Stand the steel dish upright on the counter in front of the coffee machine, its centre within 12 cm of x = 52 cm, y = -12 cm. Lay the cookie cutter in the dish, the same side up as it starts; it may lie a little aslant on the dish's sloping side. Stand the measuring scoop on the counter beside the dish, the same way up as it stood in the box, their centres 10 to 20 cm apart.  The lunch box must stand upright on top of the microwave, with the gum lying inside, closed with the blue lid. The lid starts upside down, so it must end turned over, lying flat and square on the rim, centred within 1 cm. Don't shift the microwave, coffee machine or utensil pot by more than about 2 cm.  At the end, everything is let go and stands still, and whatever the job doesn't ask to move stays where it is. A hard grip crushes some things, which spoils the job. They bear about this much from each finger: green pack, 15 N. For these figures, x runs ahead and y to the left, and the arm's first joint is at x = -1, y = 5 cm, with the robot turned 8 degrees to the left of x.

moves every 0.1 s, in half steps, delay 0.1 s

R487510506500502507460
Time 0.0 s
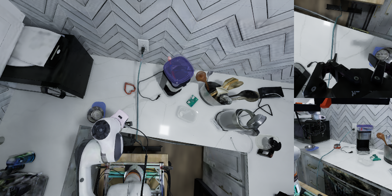C576 R459700254502600505401502489088e471625131

R474520512499502513460
R441544527498506534460
R412566545496510549460
R393584556496512561460
R384594563494512567469
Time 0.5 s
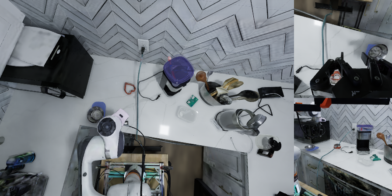C576 R450705257485599504401486494051e472624135

R382596566496512568478
R381594568496512568488
R394584562496512561500
R408576559498510553500
R436556547500508538500
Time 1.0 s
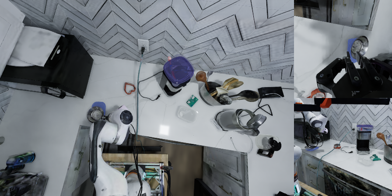C576 R427722266445584503417445503024e474621153

R454536540502506527500
R474514531502504515500
R486498527504502509500
R494492522504500505500
R496490518505500503500
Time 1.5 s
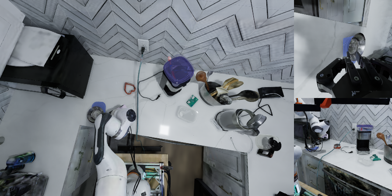C576 R420730270434575504425434507024e472622163

R497492517
R496494514
R497496512
R499498509
R500500504
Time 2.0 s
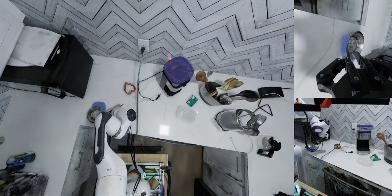C576 R420728272433574505426433506024e472622164

R501502503
hold
hold
R492516502
R482530503
R469554505
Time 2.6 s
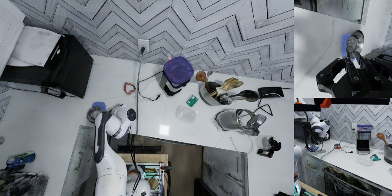C576 R419729272433574505426433506024e472622165

R460572504
R461572502
R466564502
R473548502
R476534504
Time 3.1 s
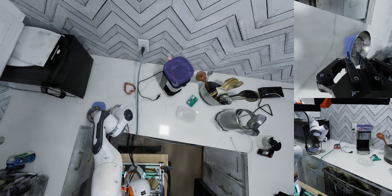C576 R413740273433574505426433506024e469624173

R484518504
R491508504
R495502501
R497498501
R497498501
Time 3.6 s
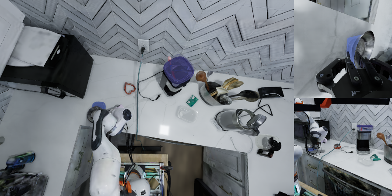C576 R411744273433574505426433506024e467625176

hold
hold
hold
hold
hold
hold
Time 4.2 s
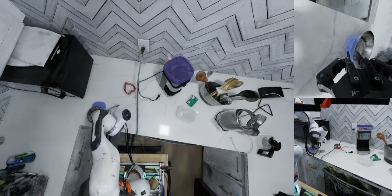C576 R410744274433574505426433506024e467625176

hold
hold
hold
R499498497500500500477
R499498497500500500477
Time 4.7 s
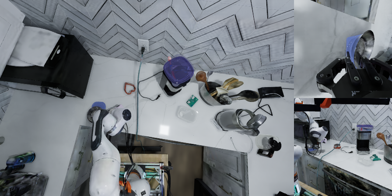C576 R411744274433574505426433506022e467625176

R499498497500500500481
R499498497500500500490
R499500497500500500494
R499500497500500500494
R499500497500500500494
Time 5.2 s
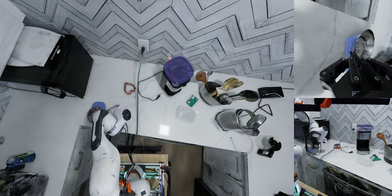C576 R411744274433574505426433506006e467624175

R499500497
R499500497
R499500497
R499500497
R499500497
R500500496
R509484496500504500494
R516468496500506500494
R544428494500514500494
R570394493500520500494
R604380487498522499494
R627380477498524499494
R626410470495522501494
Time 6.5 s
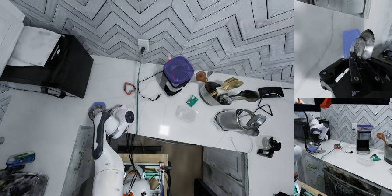C576 R420731276434574513427433511006e471622166

R618438464495522501494
R622468465493530500494
R631484465493538500494
R649492467493540500494
R663494471494538499494
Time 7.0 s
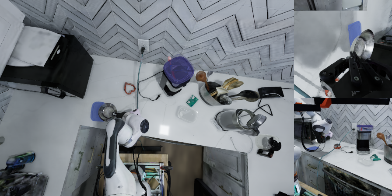C576 R443722273437573525431432524006e476622150

R672494472496536500494
R673494474496534500494
R671496473496534500494
R668496474495532501494
R666496475495530501494
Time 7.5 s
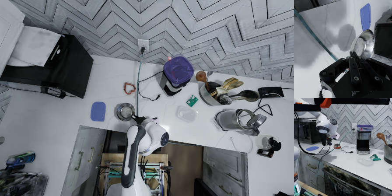C576 R476721270445573540438432540006e478623142

R666496475495530501494
R668496478495532501494
R670494482495534501494
R673508486493534503494
R674522487492532502494
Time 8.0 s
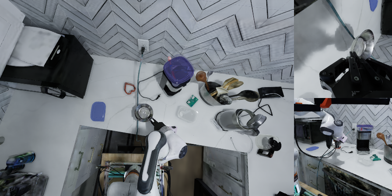C576 R507721266455573552450431553006e479623141

R645556493492520502495
R619584498493510500495
R574606505493502500495
R545618511494498499495
R524600515496496500495
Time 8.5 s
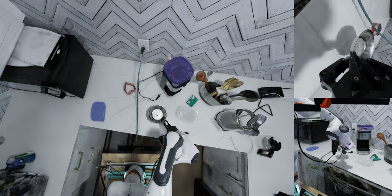C576 R528731263462573557458432560006e482622151

R518580516
R519554514
R522538514
R520520513
R519510511
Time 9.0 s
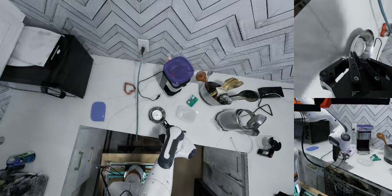C576 R528745263461574555458433561006e485623164

R517504510
R515500509
R515500509
R515500509
R511500509
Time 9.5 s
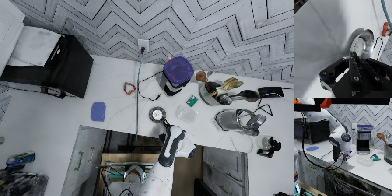C576 R529746264462574555457433561006e485623166

R506502506
hold
hold
hold
hold
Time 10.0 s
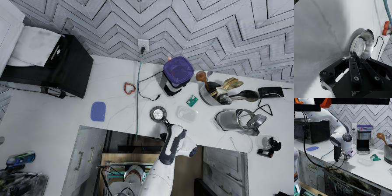C576 R531746265461574555457433561006e485624168

hold
hold
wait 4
R498496499500500500521
R498496499500500500521
R498496499500500500519
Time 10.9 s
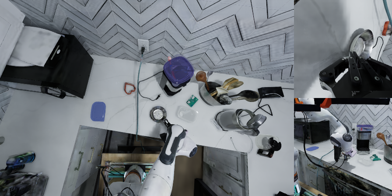C576 R531746265461574555457433560013e486624168

R498498499500500500509
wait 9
R506488487
R514474478
R518448467
R521426459
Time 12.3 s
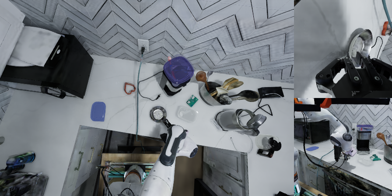C576 R532744264461574555456433560027e485623166

R505426473498498499500
R488436488497496498500
R471456506494490494500
R460472515490484489500
R438470540487478483500
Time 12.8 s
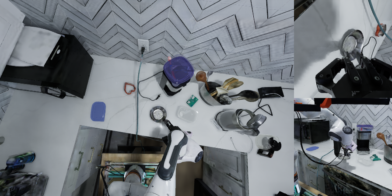C576 R532733261461575553452434558027e483622155

R420462561484472476500
R404446584483468471500
R398438602483466466500
R396434608482464463500
R399436612481462462500
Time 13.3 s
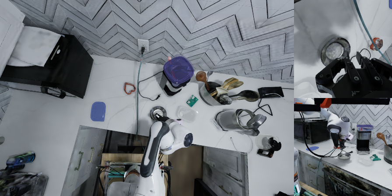C576 R514724272463585537432447551027e480622154

R398444613481460462500
R398454616478458463500
R400466622477460465500
R399476630478462468500
R399488638479468469500
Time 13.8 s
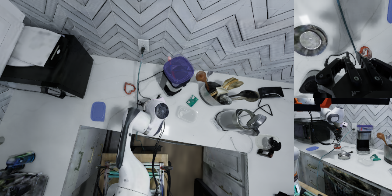C576 R491711290475595521410470532027e476622163

R400498645480470471500
R399508649482472472500
R398516651482472472500
R412524641483470471500
R422530628482466468500
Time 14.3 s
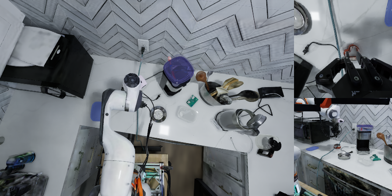C576 R470709311489599508402488514027e472628185

R430550619486476477500
R431566613491488485500
R442588598495496492500
R452604586497500493500
R466590563499500495500
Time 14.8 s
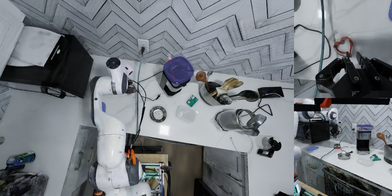C576 R457718327498600500400498502027e467640206

R475572553
R482542541
R486522534
R488510528
R487508525
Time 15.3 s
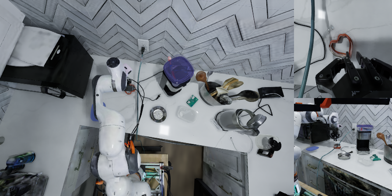C576 R455728331498600499400498501027e465646213

R488512523
R489514522
R489514519
R493512515
R496506510
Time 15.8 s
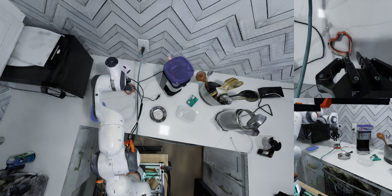C576 R453728333500600500400500502027e465648214

R500500504
R502496501
R504496498
R502498497
R503498495
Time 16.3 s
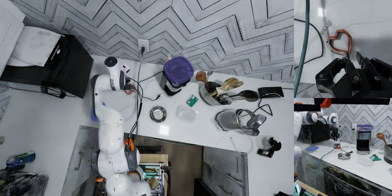C576 R453729335500600501400500502027e464649215

R503500495
R503500495
R503500495
R503500495
R503500495
R500500496
R500500496
R499514495
R498528492497502501500
R497550493
R497568498
R496570502
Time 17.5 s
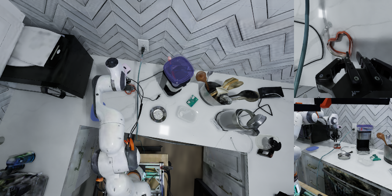C576 R454733334500600499400500502027e464649215

R495564504
R492550505
R492540505
R492524505
R492514505
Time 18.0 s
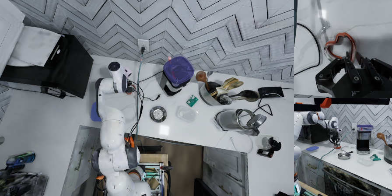C576 R454742333501600499400501502027e464651216

R491508506
R491506506
R492506505
R495506504
R496504502
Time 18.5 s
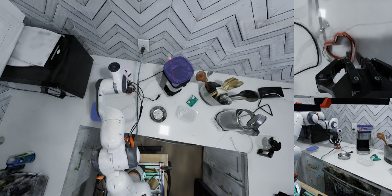C576 R453744334500600499400500503027e464651216

hold
hold
hold
hold
R499498502500500500474
R499498502500500500474
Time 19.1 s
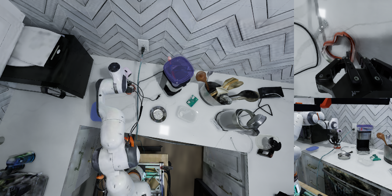C576 R453744334500600499400500503025e464651217

R499498502500500500477
R499498502500500500487
hold
hold
hold
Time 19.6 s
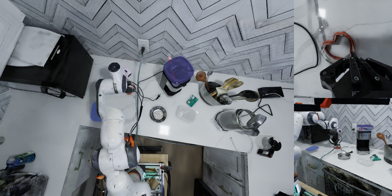C576 R453744334500600500400500503003e464651216

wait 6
R500482496
R499462490
R498414476
R499372455
R505356412497506501498
R510358372498512499498
R534390338497516498498
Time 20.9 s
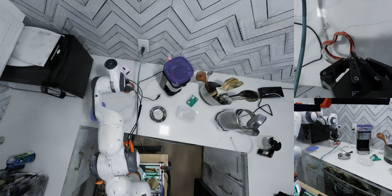C576 R452728332499600502400499504003e465645211

R557420312495518497498
R602456318495524497498
R637480330495530497498
R662502358498532496498
R674514381500532496498
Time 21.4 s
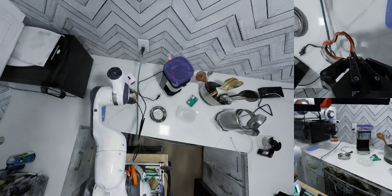C576 R465713308498600499402498519003e469630190

R676522397500532496498
R672524406500532496498
R664534408500528496498
R659544409503524495498
R630570413503514495498
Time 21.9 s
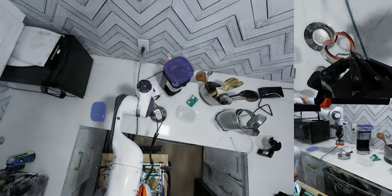C576 R498716294498600499409498541003e476625179

R602592417501502494498
R566590430500496496498
R540580442500492496498
R521564459500492496498
R513556471500490496498
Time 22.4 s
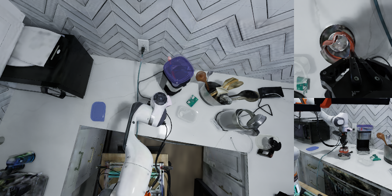C576 R515730284498600500412499548003e478625177

R509550477500490496498
R509546482500490496498
R508534484499492497498
R508522484501492498498
R507514485501492498498
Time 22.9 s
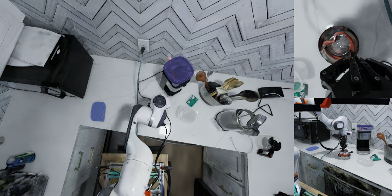C576 R515737283499600500412499548003e479625178

R508512484501492498498
R506512483501492498498
R506512483501492498498
R504510482498494499498
R503508483
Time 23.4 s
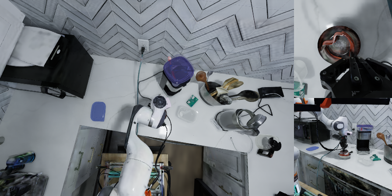C576 R516738283499600501411499546003e479625178

R500508484
R499508486
R499508490
R498506492
R499506495
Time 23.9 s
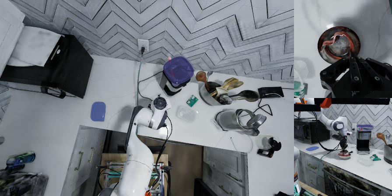C576 R516738281500600501411499545003e479625177

R498506496
R499506497
R499506497
R499506497
R499506497
R499506497
R499506497
R499506497
R499506497
R499506497498500499522
R499506497498500499522
R498504499498500499519
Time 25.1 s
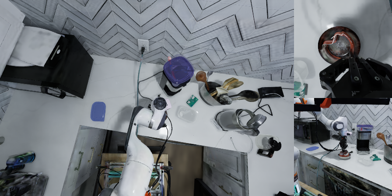C576 R516739280500600500410500544011e479625176

R500494512503502499510
R503486518
R503486518
R502486515
R500488512
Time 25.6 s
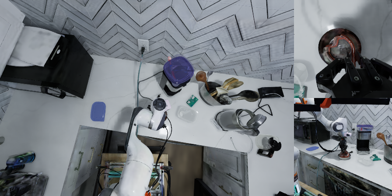C576 R516740279500600499410500544025e479625176

R500494507
hold
hold
hold
hold
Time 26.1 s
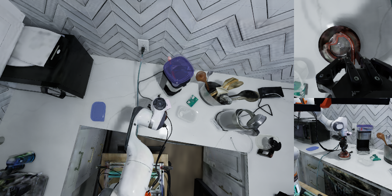C576 R516739281500600501411500545025e479625176

R498484499
R498464499
R504422498
R509384494
R544382482497504501500
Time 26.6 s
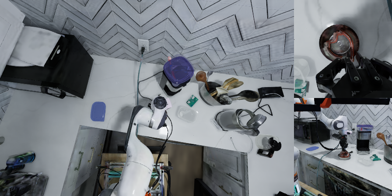C576 R517734282500600501411500545025e479625176

R579394474497508501500
R622436465497514498500
R652470462496516500500
R667494461496514500500
R671504466496514500500
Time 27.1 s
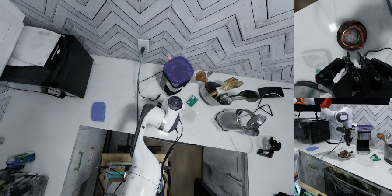C576 R534718278500600502416499554025e481624172

R668508474495518501500
R662508480496522502500
R644518487497514505500
R626530493497506505500
R582538501
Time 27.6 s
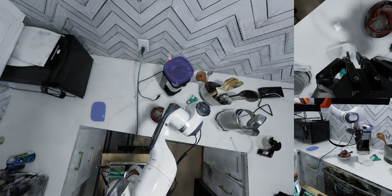C576 R565719271501600501425501566025e487627180

R546542505498496503500
R517528510498494503500
R505512510501494503500
R505500510502494501500
R504494509503494502500
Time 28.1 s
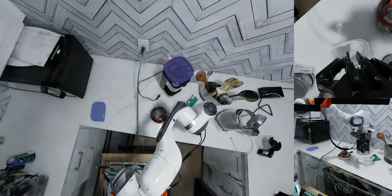C576 R573726270500600498426501568025e491631187

R503496507503494502500
R501498505502494501500
hold
hold
hold
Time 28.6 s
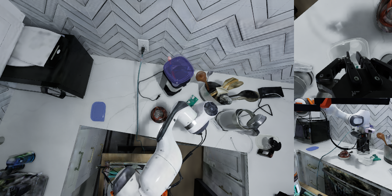C576 R574725271500600500425500566025e491631187

hold
hold
hold
hold
hold
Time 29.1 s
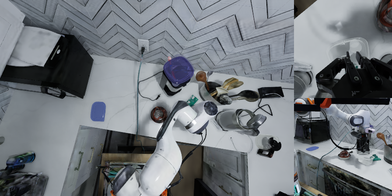C576 R574725272500600500424500566025e491631188

R498514496500506500500
R494530494500514500500
R493548493500518500500
R491564495501520498500
R495570497503516499500
R494570499504512498500
R497560498504510498500
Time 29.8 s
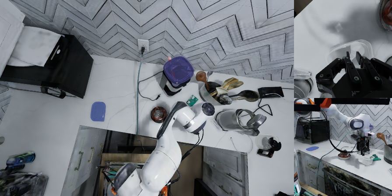C576 R573733271499600499429500570025e492632190

R497550498502508497500
R496532500502506497500
R495518501504506498500
R493510503504506498500
R495506501504506498500
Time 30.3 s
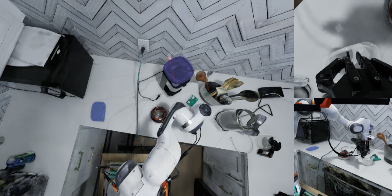C576 R573740270499600498430501571025e492634193

R495504501504506498500
R495504501504506498500
R493504500
R491502499
R491498499
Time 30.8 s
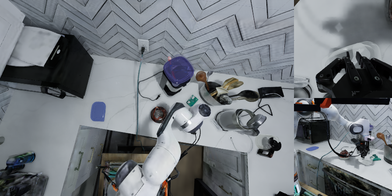C576 R574741271500600499431501572025e492634193

R494494499
R497494498
R499494497
R500498496
hold
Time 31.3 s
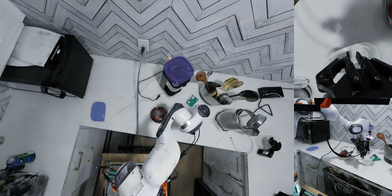C576 R572741271500600500432500573025e492633192

hold
R503502499
R504502500
R504500500
R505500499
R504500500
R504500500
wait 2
R504500500498498499475
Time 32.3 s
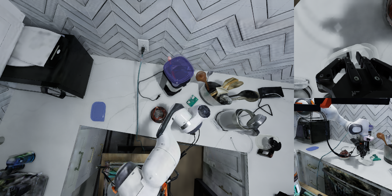C576 R572741271499600500432499573025e492633191

R504500500498498499475
R504500500498498499479
R503500502500498500489
hold
hold
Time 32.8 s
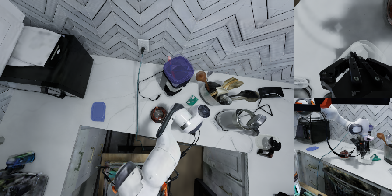C576 R572741270500600500431500573005e492633191

hold
hold
hold
hold
hold
hold
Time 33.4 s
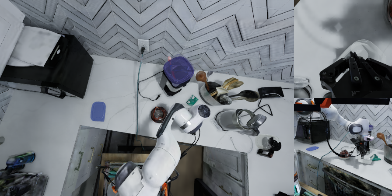C576 R573741271500600500431500572005e492633191

hold
R497482501
R498462499
R497414498
R494372494
R491348488
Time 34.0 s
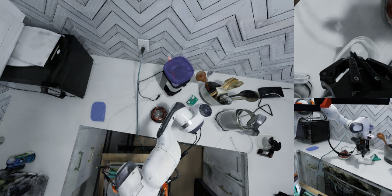C576 R574736272500600500430500572005e492633191

R489340484
R482376472497510501496
R476414467497516501496
R459458449496538502496
R443484437496556502496
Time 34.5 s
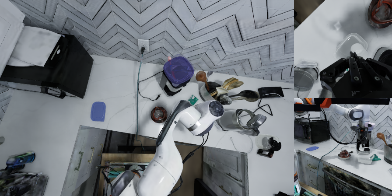C576 R573712271500600502432499573005e490629183

R424502421497568505496
R408510409500574504496
R409512411501570503496
R412514418503566502496
R419520429503566502496
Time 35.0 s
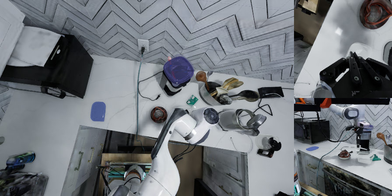C576 R565712260499600499465501594005e486625172

R425528435506566501496
R435536446504554500496
R443540451504540500496
R451576458503526499496
R456608461503516499496
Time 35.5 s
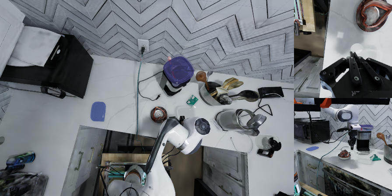C576 R556717251498600500497500600005e482622161

R465626469503510499496
R472628476503508499496
R480602483501506498496
R486578489502506501496
R487556494502506501496
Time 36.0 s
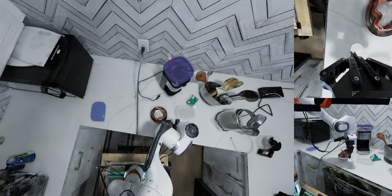C576 R552736247499600501500499600005e482622161

R489542495503506502496
R488530497503506502496
R486520496503506502496
R486514496504506505496
R486510496504506505496
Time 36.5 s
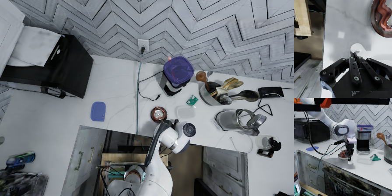C576 R552741247500600500500500600005e483623164

R486510496504506505496
R486510496503506502496
R489508495
R489508495
R489508495
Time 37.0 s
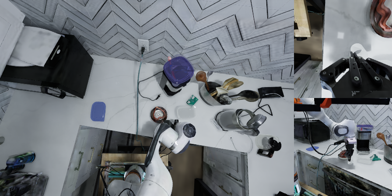C576 R552742247499600501502499600005e483623164

R489506495
R489506495
R489506495
R490506496
R493506496
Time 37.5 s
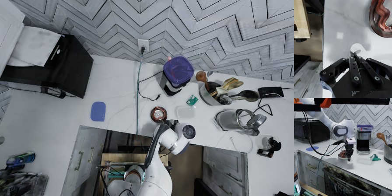C576 R551742247499600503503498600005e483623163

R495506497
R497506498
R497506498
R497506498
R497506498
R497506498
R497506498
R497506498
R497506498
R497506498
R497506498497498501516
R497506498497498501516
R497506498497498501514
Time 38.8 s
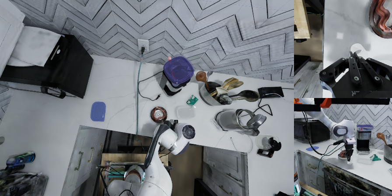C576 R550742247498600502503498600011e483622163

R509496505500500500505
R515486509
R517486510
R513486510
R509492508
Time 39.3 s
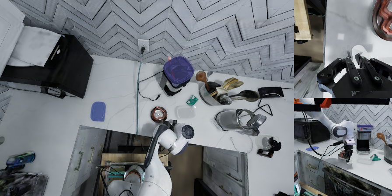C576 R550743246498600501503499600021e483623163

R505496503
hold
hold
hold
hold
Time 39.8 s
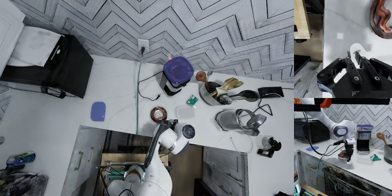C576 R551743247498600502503498600021e483623163

R499482497
R499464497
R499420497
R498382496
R502370504
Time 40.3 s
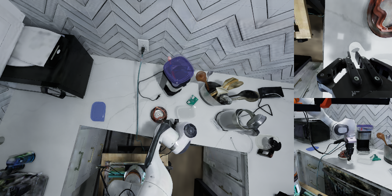C576 R551738248497600501503499600021e483622163

R508374510
R517412515499492495500
R524450519496484495500
R531480530494476494500
R539496540493470496500
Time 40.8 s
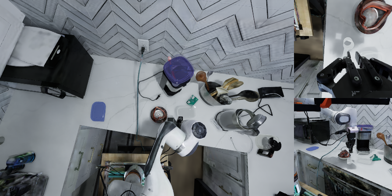C576 R554719252497600504500496600021e482622159

R561502573493460496500
R579504600495452497500
R598506623495444497500
R610508635495440497500
R615508638493440496500
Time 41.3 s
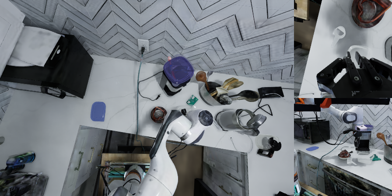C576 R564718266498600503474496596021e487626175

R619508636493440496500
R607506620493448496500
R595504605494454499500
R575502581496458500500
R560498563498460499500
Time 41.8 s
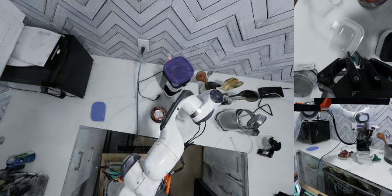C576 R580720287500600500443499582021e497640199

R550496549498466499500
R542492542498470499500
R549504551500480500500
R557516561501488498500
R552528548501494498500
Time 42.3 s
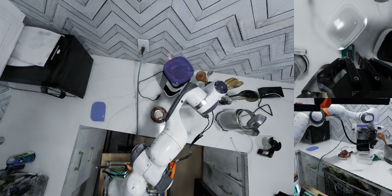C576 R587721296500600499429500570021e505651208

R543536533
R529524518
R520506510
R513490506
R511484502
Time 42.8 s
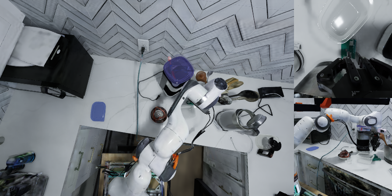C576 R591728301500600498428502569021e510661213

R509486501
R510488499
R508492498
R505496499
R503500499
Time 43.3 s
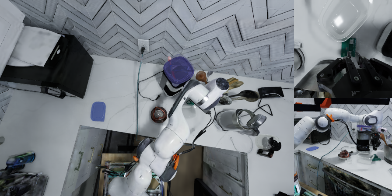C576 R592726301500600499428501569021e511661213

hold
hold
hold
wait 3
R501498498500500500540
R501498498500500500540
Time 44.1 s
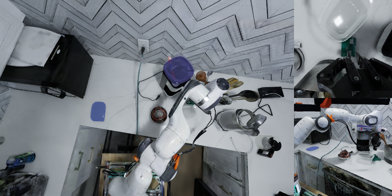C576 R592726301500600500428500569022e511661213

R501498498500500500540
R501500498500500500540
R501500498500500500540
R501500498500500500537
R501500498500500500527
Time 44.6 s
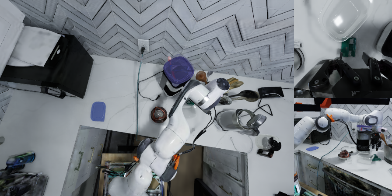C576 R592726301500600500428500569065e511661213

R501500498500500500519
R501500498500500500510
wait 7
R502518501
R503538502
R505576503
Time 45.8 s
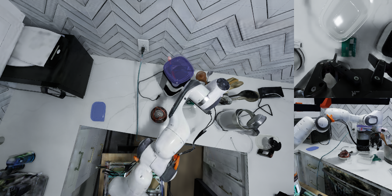C576 R593727301500600499428500569088e512662213

R506608506
R505608508
R499596509
R496572510
R495554509
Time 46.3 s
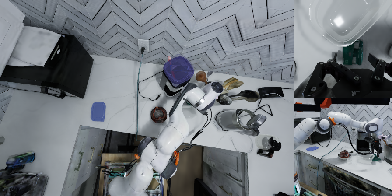C576 R594743301499600498428501569088e512665214

R495544509
R495540509
R494528510
R494518510
R494510510
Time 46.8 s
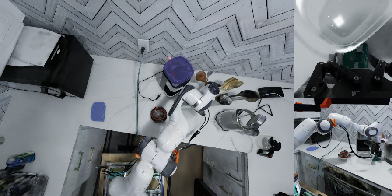C576 R594750300499600497427501569088e512666215

R494506510
R494506510
R494506510
R493504507
R493502503
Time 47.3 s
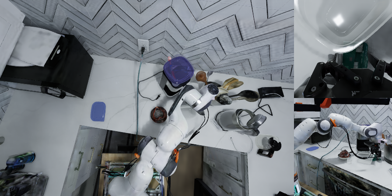C576 R594751302500600499427501569088e512666215

R496498500
R497494498
R498492496
R499494497
R498496499
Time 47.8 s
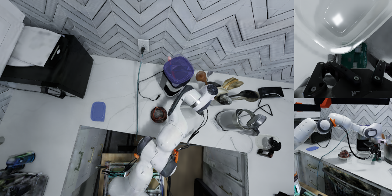C576 R593752302500600500428500569088e512666215

hold
hold
hold
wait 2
R500502500500500500463
R500504500500500500463
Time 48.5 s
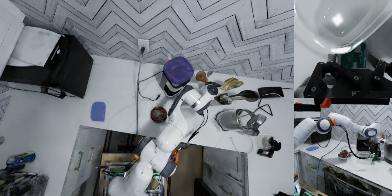C576 R593751302500600500428500569087e511665215

R500504500500500500466
R502502501500500500477
R502502501500500500486
hold
R505488503
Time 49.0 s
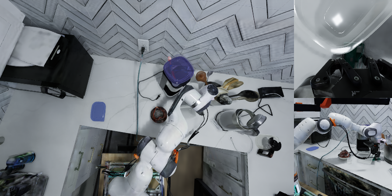C576 R593751302500600500428500569052e511665215

R508472510
R511446513
R512422515
R513396510
R514380504
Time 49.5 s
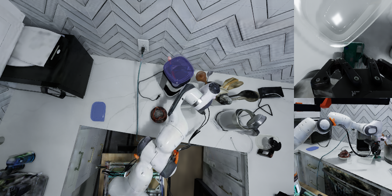C576 R593744304500600501427499568052e512665215

R512396500
R511418497
R509452496
R508478498497504498500
R508494498494504499500
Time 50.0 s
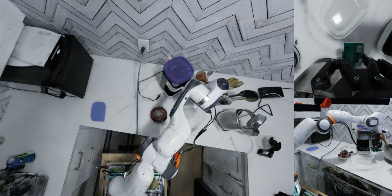C576 R594728304499600502426498567052e514665214

R507500497494504499500
R508500498495504497500
R510498499497506498500
R510496499497506498500
R509492501
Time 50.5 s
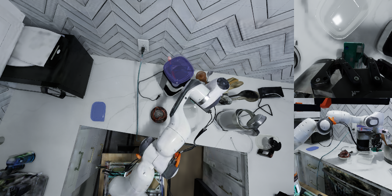C576 R594729304499600500427499568052e514666214

R507490504
R504490505
R500492504
R499496502
hold
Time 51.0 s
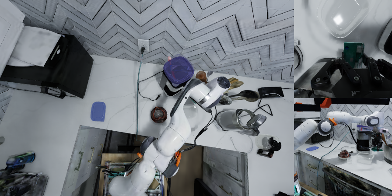C576 R595728304500600499428500569052e515668214

hold
hold
R491500488500508500500
R483500478500518500500
R464498452500540500500
R445492429501560498500
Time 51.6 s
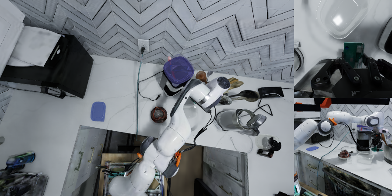C576 R595728303500600499432500573052e514666214

R432486412500570500500
R422484398500572500500
R427488404502562501500
R437494415503550502500
R447502425503542502500
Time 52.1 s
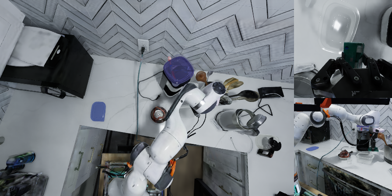C576 R587726294501600498465502594052e504650208

R455506432504536500500
R450516425503534499500
R440524414503534499500
R445554424504526500500
R454580441504516500500
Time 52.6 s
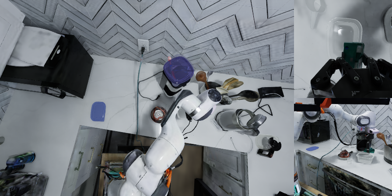C576 R581728284500600497487503599052e497641202

R468588457504510500500
R478586468504506500500
R483566478505504499500
R488552485505504499500
R487532490506502501500
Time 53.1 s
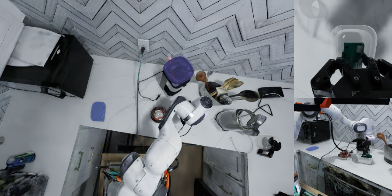C576 R578741279500600497491503600052e495639200

R488520493506502501500
R490512494506502501500
R491508495506502501500
R491508495506502501500
R491508495506502501500
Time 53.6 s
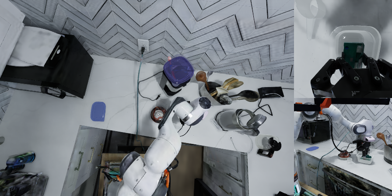C576 R577744278500600497491503600052e495639200

R490508494506502501500
R491504492
R493498493
R493494493
R496494495
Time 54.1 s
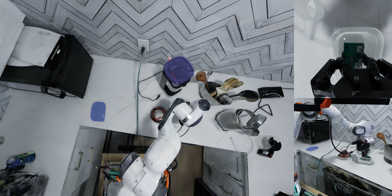C576 R576745278500600499493501600052e495639199

R499496497
hold
hold
hold
hold
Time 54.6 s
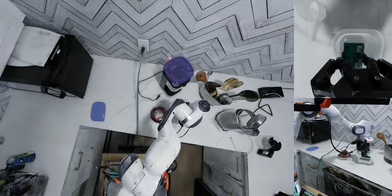C576 R576744277500600500492500600052e494638199

hold
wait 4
R503500502500500500506
R503500502500500500506
hold
hold
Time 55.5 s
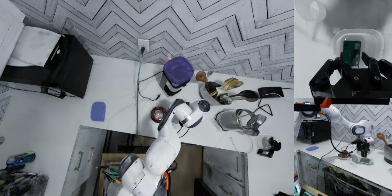C576 R576744277500600500492500600058e494638199

hold
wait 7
R502486501
R500468500
R498432499
R494400494
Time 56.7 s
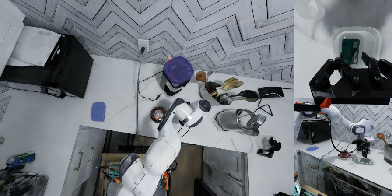C576 R577743279501600501492500600058e494638198

R489400484498502499500
R488410474499502495500
R485438463501504475500
R482460456504508458500
R474478451509510442500
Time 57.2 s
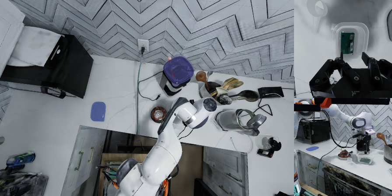C576 R580728279508600503492498600058e492634193

R462490447515510437500
R454496441521508435500
R451500442522504441500
R448502452521502459500
R450504460523500458500
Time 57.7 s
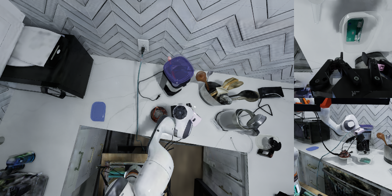C576 R582725272550587506496495600058e486626179

R457500467522502457500
R464500475521500461500
R463502480521500466500
R464500485519500469500
R471514482515498479500
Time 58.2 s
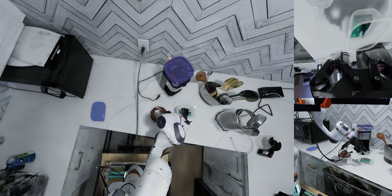C576 R580726267571569512495488599058e484624171

R479530478510500487500
R489542479506500494500
R497550486
R499550495
R497548501
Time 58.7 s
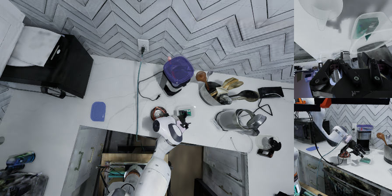C576 R580731264576563514495485599058e485624172

R494534506504496500500
R493520507506496501500
R492508509506494501500
R492504509506494501500
R490502508506494501500
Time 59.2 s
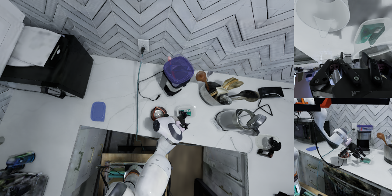C576 R581736264576563513496485599058e485625176

R490504508504494500500
R491504504
R492504502
R494504499
R495504497
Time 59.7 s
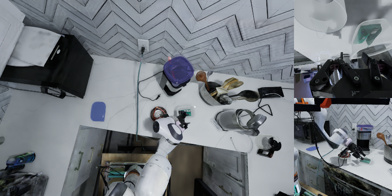C576 R580736265576563516493483598058e485625176

R496504495
R498502496
hold
hold
hold
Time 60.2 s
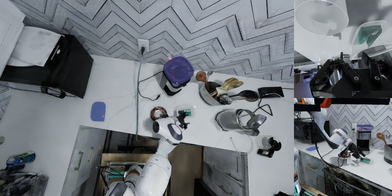C576 R580736265576563516493483598058e485625176

R498498499500500500460
R498498499500500500460
R498498499500500500460
R498498499500500500460
R498498499500500500466
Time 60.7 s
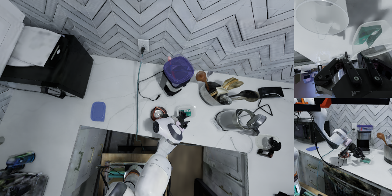C576 R580736265576563516493483598030e485625176

R498498499500500500475
R498498499500500500485
R498498499500500500494
R498498499500500500494
R498498499500500500494
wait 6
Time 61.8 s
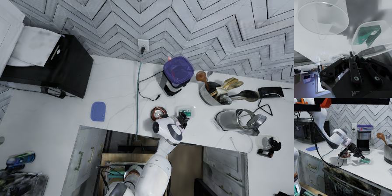C576 R580736265576563516493483598006e485625175

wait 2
R502480501
R502460501
R500412500
R499372497
R475350503
R450344509
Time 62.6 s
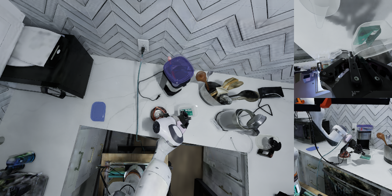C576 R580725266576563517493482598006e484624168

R402380522497488501494
R364420534496474502494
R338460539495470504494
R330482537493470503494
R328484536493474503494
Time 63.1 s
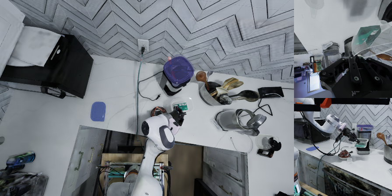C576 R561703273574561528481480596006e479622151

R330480537493478503494
R334470537493480503494
R336464538493482503494
R341458538493478503494
R342454539493474503494
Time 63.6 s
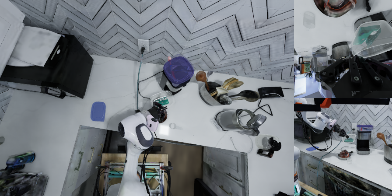C576 R528697282569561539466480592006e477622144

R347448543493468503494
R348442545493466500494
R349438548493464500494
R347436551493464500494
R347434551492468502494
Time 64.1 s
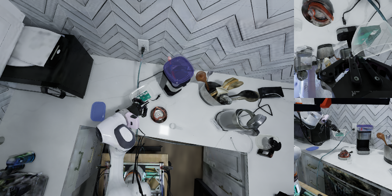C576 R498686290559561553446481582006e476623140

R346434553492470502494
R346434556492470502494
R344436559493470500494
R344440564493472500494
R342442567490472501494
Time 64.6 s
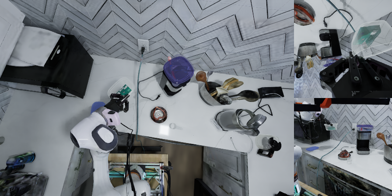C576 R469671297546560565429480568006e476622142

R341442569490472501494
R340442571490472501494
R337442571490468501494
R334444572490464501494
R331448573491460499494
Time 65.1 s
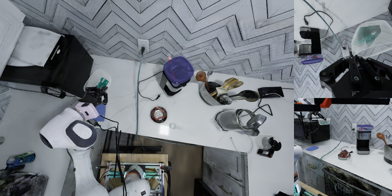C576 R441658305532560573417481552006e473622150

R327450572491458499494
R320456573493458500494
R315462572493460500494
R311470572495460501494
R306478571495460501494
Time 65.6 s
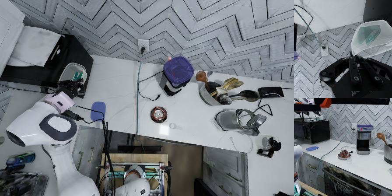C576 R411647313515561578406483531006e467622162

R304488568493454503494
R305496566493450503494
R328502559495450501494
R351506552496450500494
R376518546497462501494
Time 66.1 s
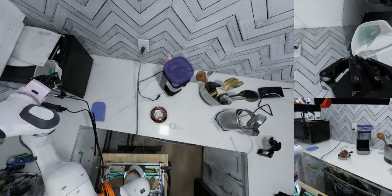C576 R381643319493562578401483504006e459626176

R391528541496476502494
R414548534496486502494
R427564528496490502494
R446562523499494502494
R461554521
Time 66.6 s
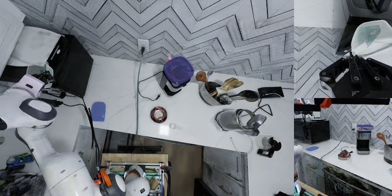C576 R367648323483563575402484492006e454629184

R473536517
R479526511
R483518508
R483518508
R483518508
R483518508
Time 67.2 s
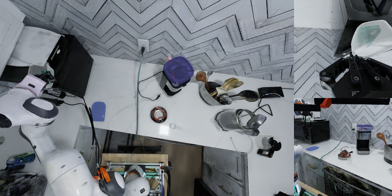C576 R365652324483563575402484491006e453630186

R486516508
R490512508
R496508507
R498506503
R498506503
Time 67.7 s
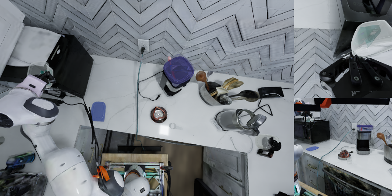C576 R363653325482563576402482491006e452631186

R498506503
R498506503
R499506502
R502506501
R503506499
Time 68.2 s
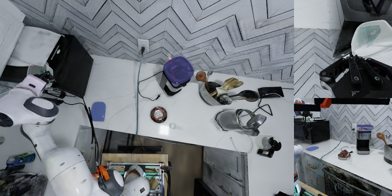C576 R363653325482563576402482491006e452631187

R503504499
R503504499
R503504499
R503504499
R503504499498500499540
R503504499498500499540
R501502498498498499540
R500488496500498500540
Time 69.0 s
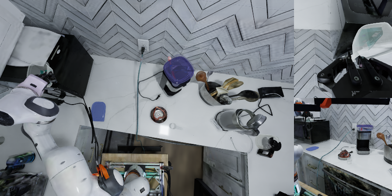C576 R363656326483564575402483492023e451631187

R501478494502498501540
R501478494502498501540
R501482494502498501540
R501488494501500503533
R501496494499500502524
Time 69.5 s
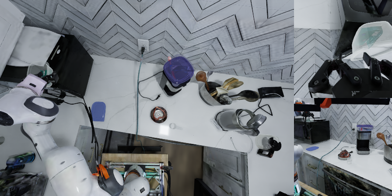C576 R363654326482563576402484491069e451631187

R500502496499500502515
R499506497497500501506
R499506497
R499506497
R499506497
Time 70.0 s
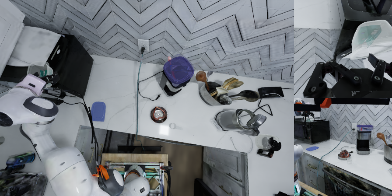C576 R363653325482563575402483491089e452631187

R501504498
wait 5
R504482493
R504464486
R517438473
R529416464
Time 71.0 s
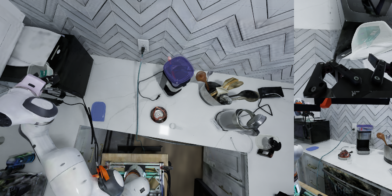C576 R363652324482564575402483491089e452631186

R549428462494500499500
R565450467484500495500
R601482466475500492500
R630502464468500487500
R640542463465498488500
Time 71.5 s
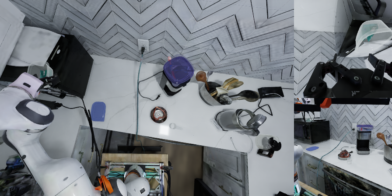C576 R375643317484571568401485492089e456627180

R637576460463498487500
R605620466465500488500
R578652473466500486500
R545670480470500488500
R524678487473500491500
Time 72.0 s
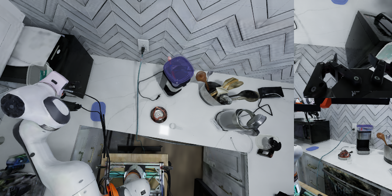C576 R395661311489587549401492493089e461625176

R513676494476500493500
R507674504479500492500
R503672511483500494500
R501672517484502495500
R500658519486502496500
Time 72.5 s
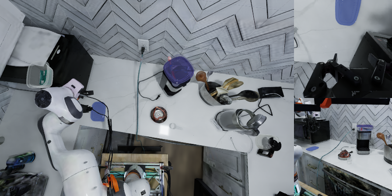C576 R397696306496595531400498494089e460627181

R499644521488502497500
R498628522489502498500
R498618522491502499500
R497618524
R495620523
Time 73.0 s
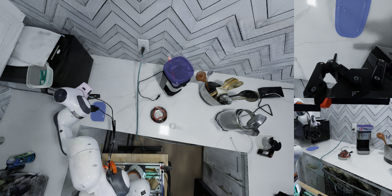C576 R398723305499598519400501493089e456632190

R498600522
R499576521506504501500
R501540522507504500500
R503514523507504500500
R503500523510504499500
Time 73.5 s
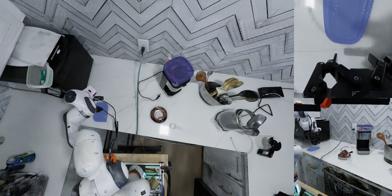C576 R397739305498599516400500492089e454635196

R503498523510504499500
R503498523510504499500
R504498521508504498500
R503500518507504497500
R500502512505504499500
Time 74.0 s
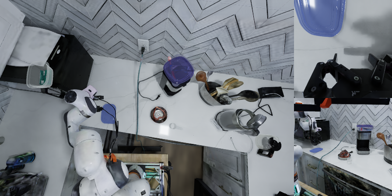C576 R398739307498598519400500493089e454635196

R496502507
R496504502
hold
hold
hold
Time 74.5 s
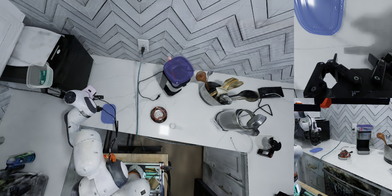C576 R397739308499598521400500494089e454636196

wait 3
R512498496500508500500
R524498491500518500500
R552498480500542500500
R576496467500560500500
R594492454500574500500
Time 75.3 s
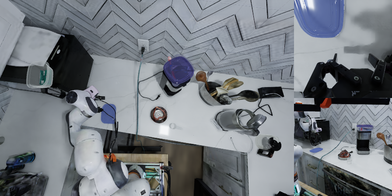C576 R401741308501598521400500507089e454635196

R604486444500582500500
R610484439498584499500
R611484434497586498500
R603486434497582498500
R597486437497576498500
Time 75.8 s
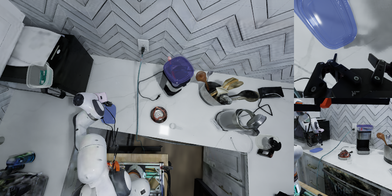C576 R420741303511598518417499556089e458631190

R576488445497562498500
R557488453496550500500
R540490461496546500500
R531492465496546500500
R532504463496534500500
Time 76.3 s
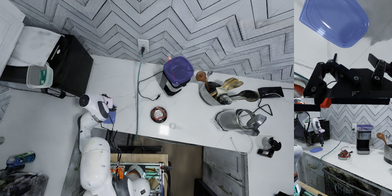C576 R432740297516598513444498583089e461629186

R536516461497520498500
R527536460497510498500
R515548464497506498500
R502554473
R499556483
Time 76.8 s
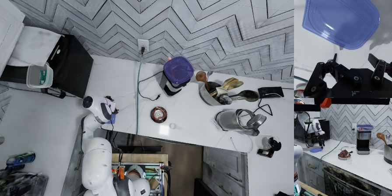C576 R436746293519598510454500589089e461628186

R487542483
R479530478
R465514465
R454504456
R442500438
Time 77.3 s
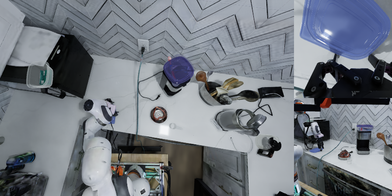C576 R433753290519598510455500589089e460629187

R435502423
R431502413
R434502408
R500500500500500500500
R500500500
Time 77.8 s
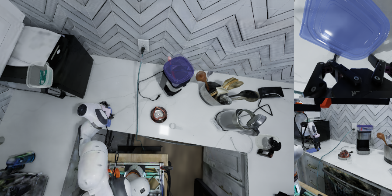C576 R425753283519598511454499589089e459628184

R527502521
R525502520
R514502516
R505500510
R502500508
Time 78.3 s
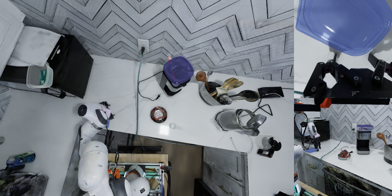C576 R426752284519598511456498590089e459628184

R502500508
R502498508496496500500
R500494507493496500500
R500496504493498500500
R498496499493500500500
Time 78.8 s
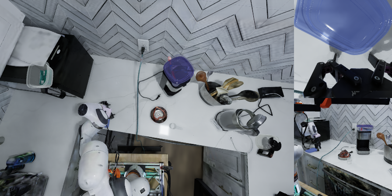C576 R427752286519598512454498589089e459628184

R495498492493502500500
R495498490493502500500
R495498490493502500500
R496498488495502501500
R494496491
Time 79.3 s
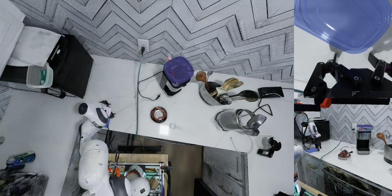C576 R427752286519598511454499589089e459629185

R497498493
R499498495
hold
hold
hold
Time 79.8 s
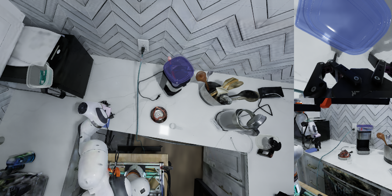C576 R426752285518598509454501589089e459629185

R495496492
R489494487
R480494476
R473494464
R465492453
R462492444
R460494438503506499500
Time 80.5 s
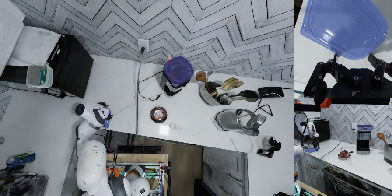C576 R422752282518598508452501588089e458628184

R461494437503506499500
R469494443503506499500
R478494451504506498500
R490496463505506499500
R500496474504506500500
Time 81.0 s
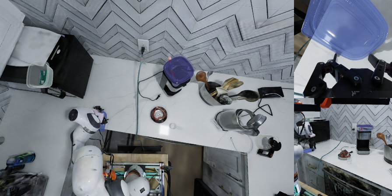C576 R414752274518598508452502588089e458627181

R508488484504506500500
R511478490504506500500
R510462492504506500500
R510450492503506499500
R508448491
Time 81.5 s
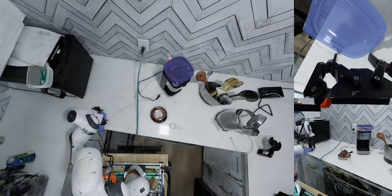C576 R414749273518598508453501588089e458627179

R506452494
R503468495
R501482494
R501492494
R500496493
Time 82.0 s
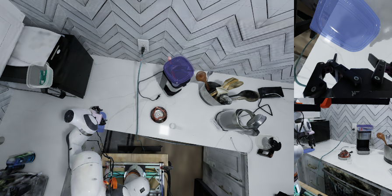C576 R415743273519598509455501589089e460625176

R499496495
R499496495
R499496495
R500496496
R500496496
R502498497
R504500498
R504502498
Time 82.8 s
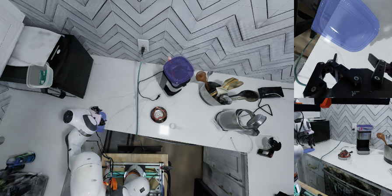C576 R414742272519598509454501589089e460625175

R504504498
R503502499
R501502498
hold
hold
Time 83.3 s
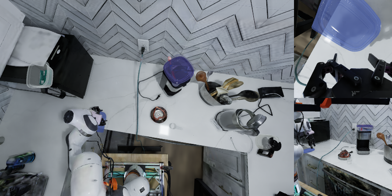C576 R415742272519598508455501589089e460625175

hold
hold
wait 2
R496486491502498501460
R495472478502498501460
R485460460502498501464
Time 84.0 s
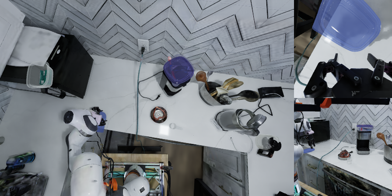C576 R415742272519598509455501589080e461625174

R476454443500500500474
R480464448500488488484
R487476459502474478493
R494490475504460467500
R500496488506450459500
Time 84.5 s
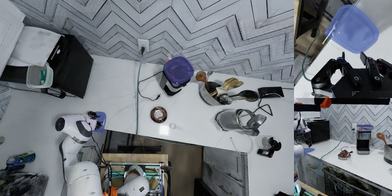C576 R411736264521597512449501586049e463623168

R497498489507444455500
R490498489506440452500
R482500487504434448500
R476500485503430445500
R473500486505428442500
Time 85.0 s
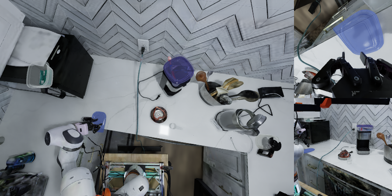C576 R408735259539588527425514565049e460623167

R472500488505426442500
R471500487506426440500
R471498487506426440500
R470496488506426440500
R468496487506426440500
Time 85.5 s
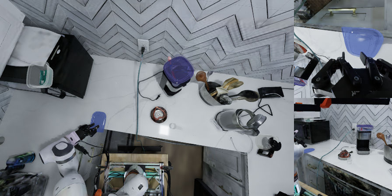C576 R403735254549571551413539529049e457624166

R470496488506426440500
R470496488507426439500
R472496488509428440500
R472496488509428440500
R476496490509436447500
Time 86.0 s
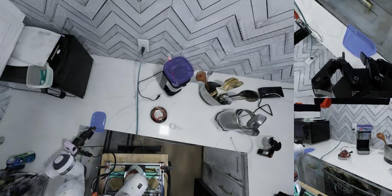C576 R398736250541552575425566494049e455624164

R478494489508444453500
R477494484508458456500
R472496476513470456500
R465506465519478450500
R457524455522482445500
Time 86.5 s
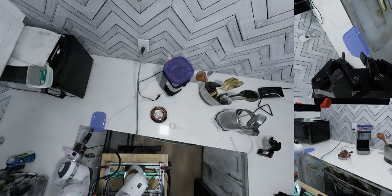C576 R396737246531539587449584481049e453624163

R455542454523484444500
R453552457522486445500
R451558461523486444500
R450560460524488442500
R452554468519490450500
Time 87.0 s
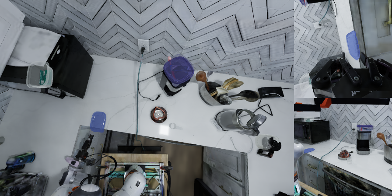C576 R394741236532514594480598492049e438631169

R454546476514494462500
R460532492508496475500
R466516502505498484500
R469508509502498489500
R472502511500498493500
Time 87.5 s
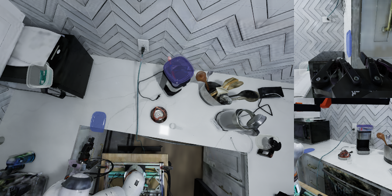C576 R391748231531501595497600500049e424641174

R473502509501498494500
R476502509
R480504506
R486506503
R493506503
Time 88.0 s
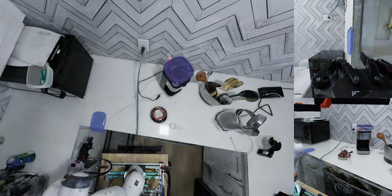C576 R389747232530500595500600500049e423642175

hold
hold
hold
hold
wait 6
R506498513499500502485
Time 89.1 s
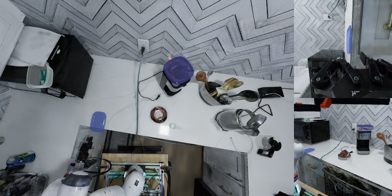C576 R388748232530500595501600500049e422643176

R509498527499500502485
R516500543499500502489
R521502553
R521506550
R521508543495498501500
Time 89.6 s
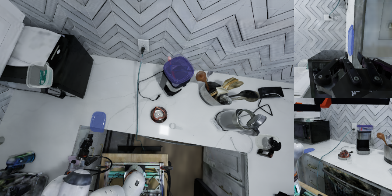C576 R389748238531498595500600502034e422643178

R517506534493498500500
R514506527493496500500
R510504518493496500500
R506504509495496501500
R506504501495498501500
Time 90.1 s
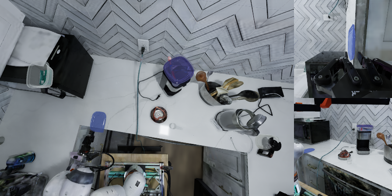C576 R391748244532498595500600502034e424643180

R503506499495498501500
R504506498495498501500
R504506498495498501500
R504504500
R504502500
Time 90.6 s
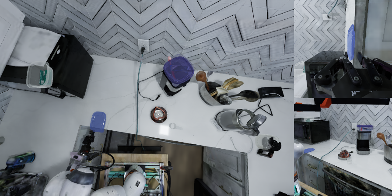C576 R392748244531499595500600501034e424642180

hold
hold
hold
hold
R499502502498500499466
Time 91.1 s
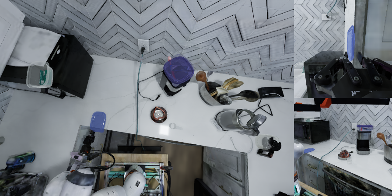C576 R392748244531500595499600500034e425641179

R499502502500500500466
R500500500500500500470
R500500500500500500480
R500500500500500500489
R500500500500500500492
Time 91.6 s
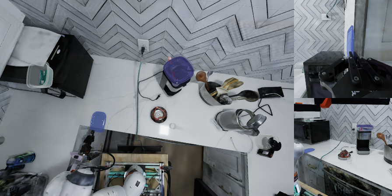C576 R392748244531501595500600499009e426641179

R500500500500500500492
R500500500500500500492
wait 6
R498480499
R498462499
R497422501
R498390499
R501390498498500499492
R506402494498500496492
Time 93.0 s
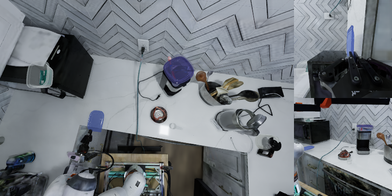C576 R390739246530499595500600501009e430637176

R510428492493500477492
R512450491489498460492
R511466490486498454492
R507474493488498455492
R502460497486498449492
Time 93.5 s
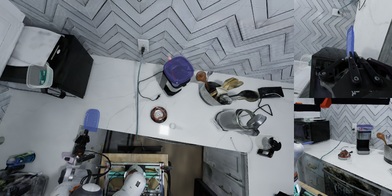C576 R390726246528498596519598497009e441629169

R498446499485496444492
R493428503484494434492
R491414504483492429492
R491404506483490424492
R491400506481490423492
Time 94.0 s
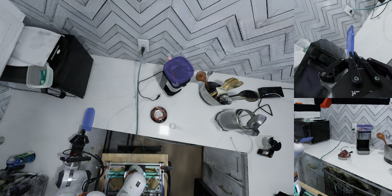C576 R389716247524497597556582488009e448626163

R492396509483490421492
R493394512481490420492
R494394517482490419492
R494396522482490419492
R495396527486490416492
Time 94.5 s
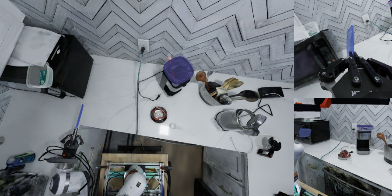C576 R386697250517499599590540485009e463622153

R493398531490488417492
R491398537495488417492
R488398542496488418492
R487404544499488422492
R485406544498490426492
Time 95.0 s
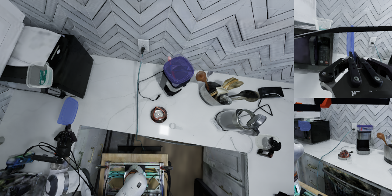C576 R385677256508496600599485492009e474622145

R483404551500490427492
R481400554498488426492
R480402556498490431492
R481406554497490435492
R481422547499492443492
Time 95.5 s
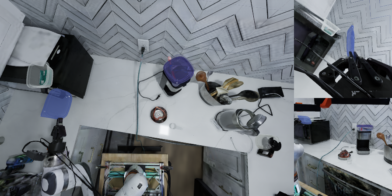C576 R383660264498495600580439499009e480623140

R479436541499492448492
R477444542499490443492
R474446547498490438492
R475452545498490442492
R476458544499492452492
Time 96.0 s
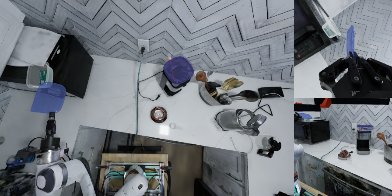C576 R381648270490497599549413503009e481623140

R462460561501490461492
R448458581502490466492
R419472617504486463492
R395488645505484461492
R385510653505484461492
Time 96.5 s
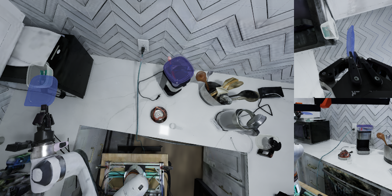C576 R377639279483498598522402502009e477622144

R384522652504484463492
R399524623502488473492
R417516597502490482492
R440508564501494491492
R457502539
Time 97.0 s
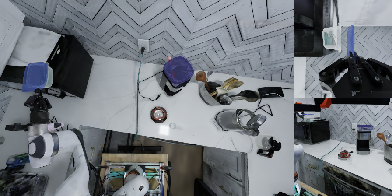C576 R363642298475499597500400499009e465622162

R470498526
R477500519
R478500517
R480504518
R481504516
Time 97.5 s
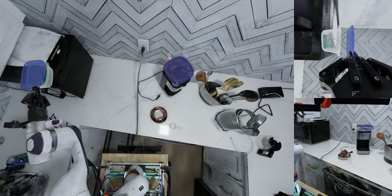C576 R361642301474499597498400499009e463623165

R485506512
R491504506
R496500502
hold
R500498496
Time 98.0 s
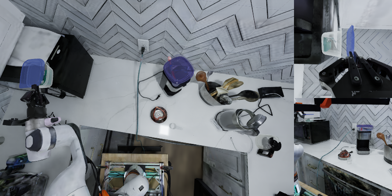C576 R358643303473500596498400499009e461623167

R503500495
R503500495
R503500495
R503500495
R503500495
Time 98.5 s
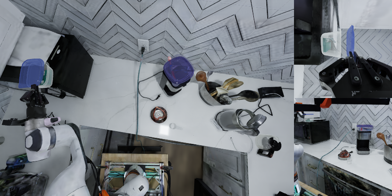C576 R358642303473500596500400499009e461623168

R505500496
R505502496
R505502496
R505514496
R506528494
R504536493
R504536493
R505530496
R504524498
R504514500
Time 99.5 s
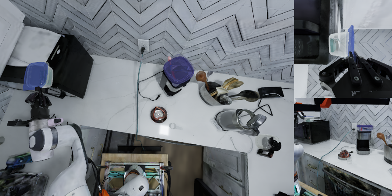C576 R358648302472502596500400502009e461623167

R503512499
R503510499
R503510499
R503510499
R503510499
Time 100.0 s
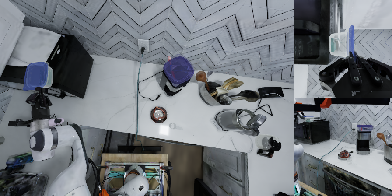C576 R358649302473501596500400501009e461623167

R503508499
R503508499
R500506500
R500504500
hold
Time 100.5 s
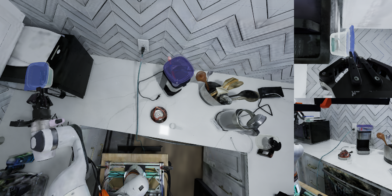C576 R359649302474499596500400499009e460623167

hold
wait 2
R500502500497500501514
R500502500497500501514
R500502500497500501514
R501496503
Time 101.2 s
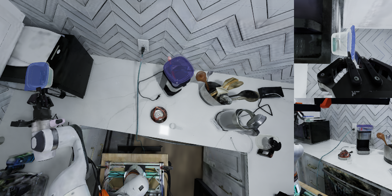C576 R359651302474500596499400500020e460623167

R500490504
R500488504
R499488502
R497490501
R497492501
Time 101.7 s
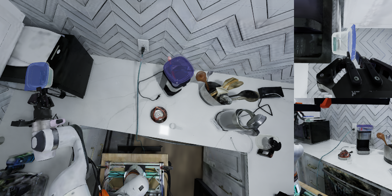C576 R359651302474500597500400500023e460623167

R497496501
hold
R494502491
R488504481
R485504474
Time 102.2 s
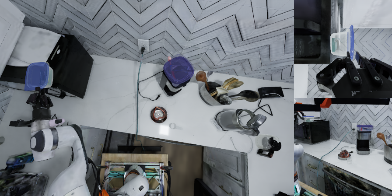C576 R358650301473500596501400501023e460623167

R486506473
R495504478
R504504486
R508504491503504495500
R511504493503504495500
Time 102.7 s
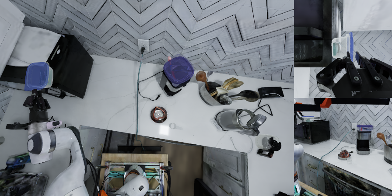C576 R355650299472501596502400502023e460623167

R511504493503504495500
R511504493504504498500
R511502493504504498500
R507502493
R503500495
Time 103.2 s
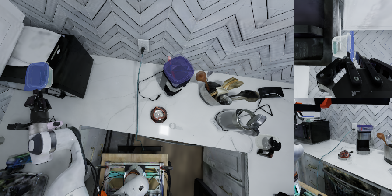C576 R356651298473501596500400501023e460623166

hold
hold
hold
hold
hold
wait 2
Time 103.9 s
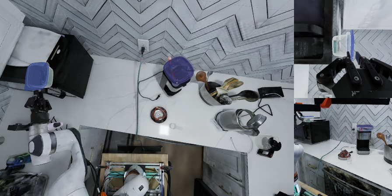C576 R357651298474500597500400500023e461623166

hold
R497500501
R497500501
R497500501500500500478
R497500501500500500478
R497500501500500500482
R497500501500500500491
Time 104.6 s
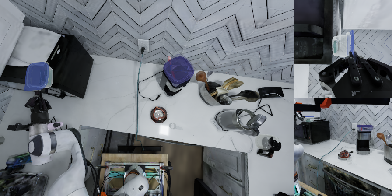C576 R357651297474500596500400500005e461623166

R498500503
R498500503
R498500503
R498500503
R498500503
R498500503
R498498503
R495498509
R493498515
R494498522
R493500526
R493500526
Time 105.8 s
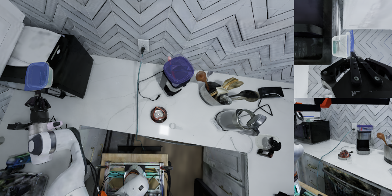C576 R356650299474500597500400500000e460623167

R492500525
R491500518
R493500512
R494500506
R497500505
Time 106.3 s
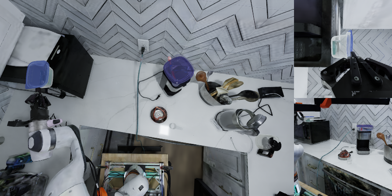C576 R356650302475500597500400500001e459624169

R498500503
hold
hold
hold
hold
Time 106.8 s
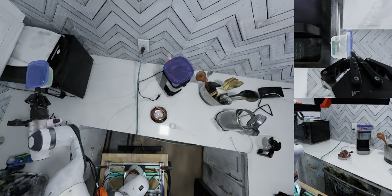C576 R356650302474500597500400500001e459624169

hold
hold
hold
R504496479500500500540
R509492459500500500540
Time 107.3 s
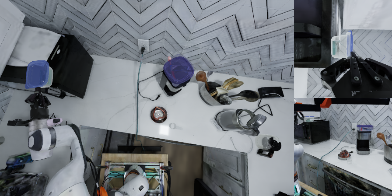C576 R355650302474500596500400500002e459624169

R521474424500500500540
R535456393500500500540
R544454393500502500540
R547462404497504501540
R543484433497504501540
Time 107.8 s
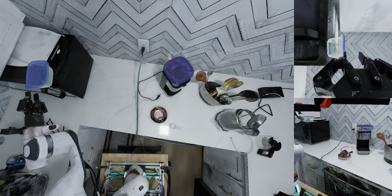C576 R355644292471499596500400498045e462622163

R535502458496506500538
R527512475496506500529
R523514481496504500520
R519512484496504502511
R519508484
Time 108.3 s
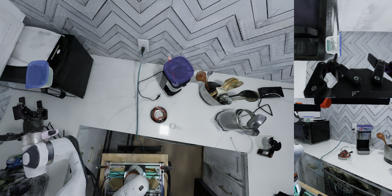C576 R357642287472499596499400499087e466622157

R518506485
R515500488
R511498493
R508498498
R503500502
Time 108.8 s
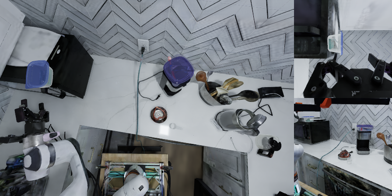C576 R360643285473500596501400500088e468622155

R500500504
R497500505
R497500505
R495500504
R495500504
R495500504
R495500504
R495500504
R495500504
R496500502
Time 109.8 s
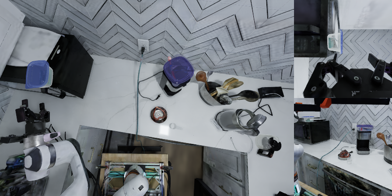C576 R360643285473500596501400500088e468621155

R496498502
R496496502
R496496502
hold
hold
hold
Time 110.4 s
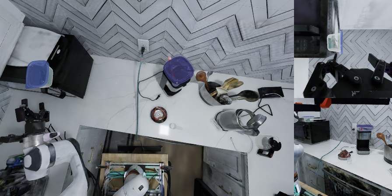C576 R360643286473500596501400500088e468622156

hold
hold
hold
hold
hold
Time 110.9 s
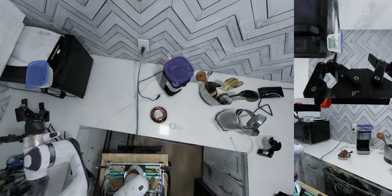C576 R360643286473500596501400500088e468622156

hold
hold
hold
hold
hold
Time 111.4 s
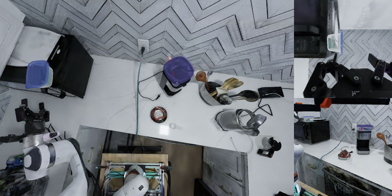C576 R360643286473500596501400500088e468622156

hold
hold
hold
hold
hold
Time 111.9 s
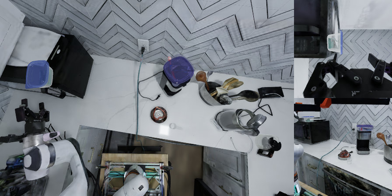C576 R360643286473500596501400500088e468622156

done
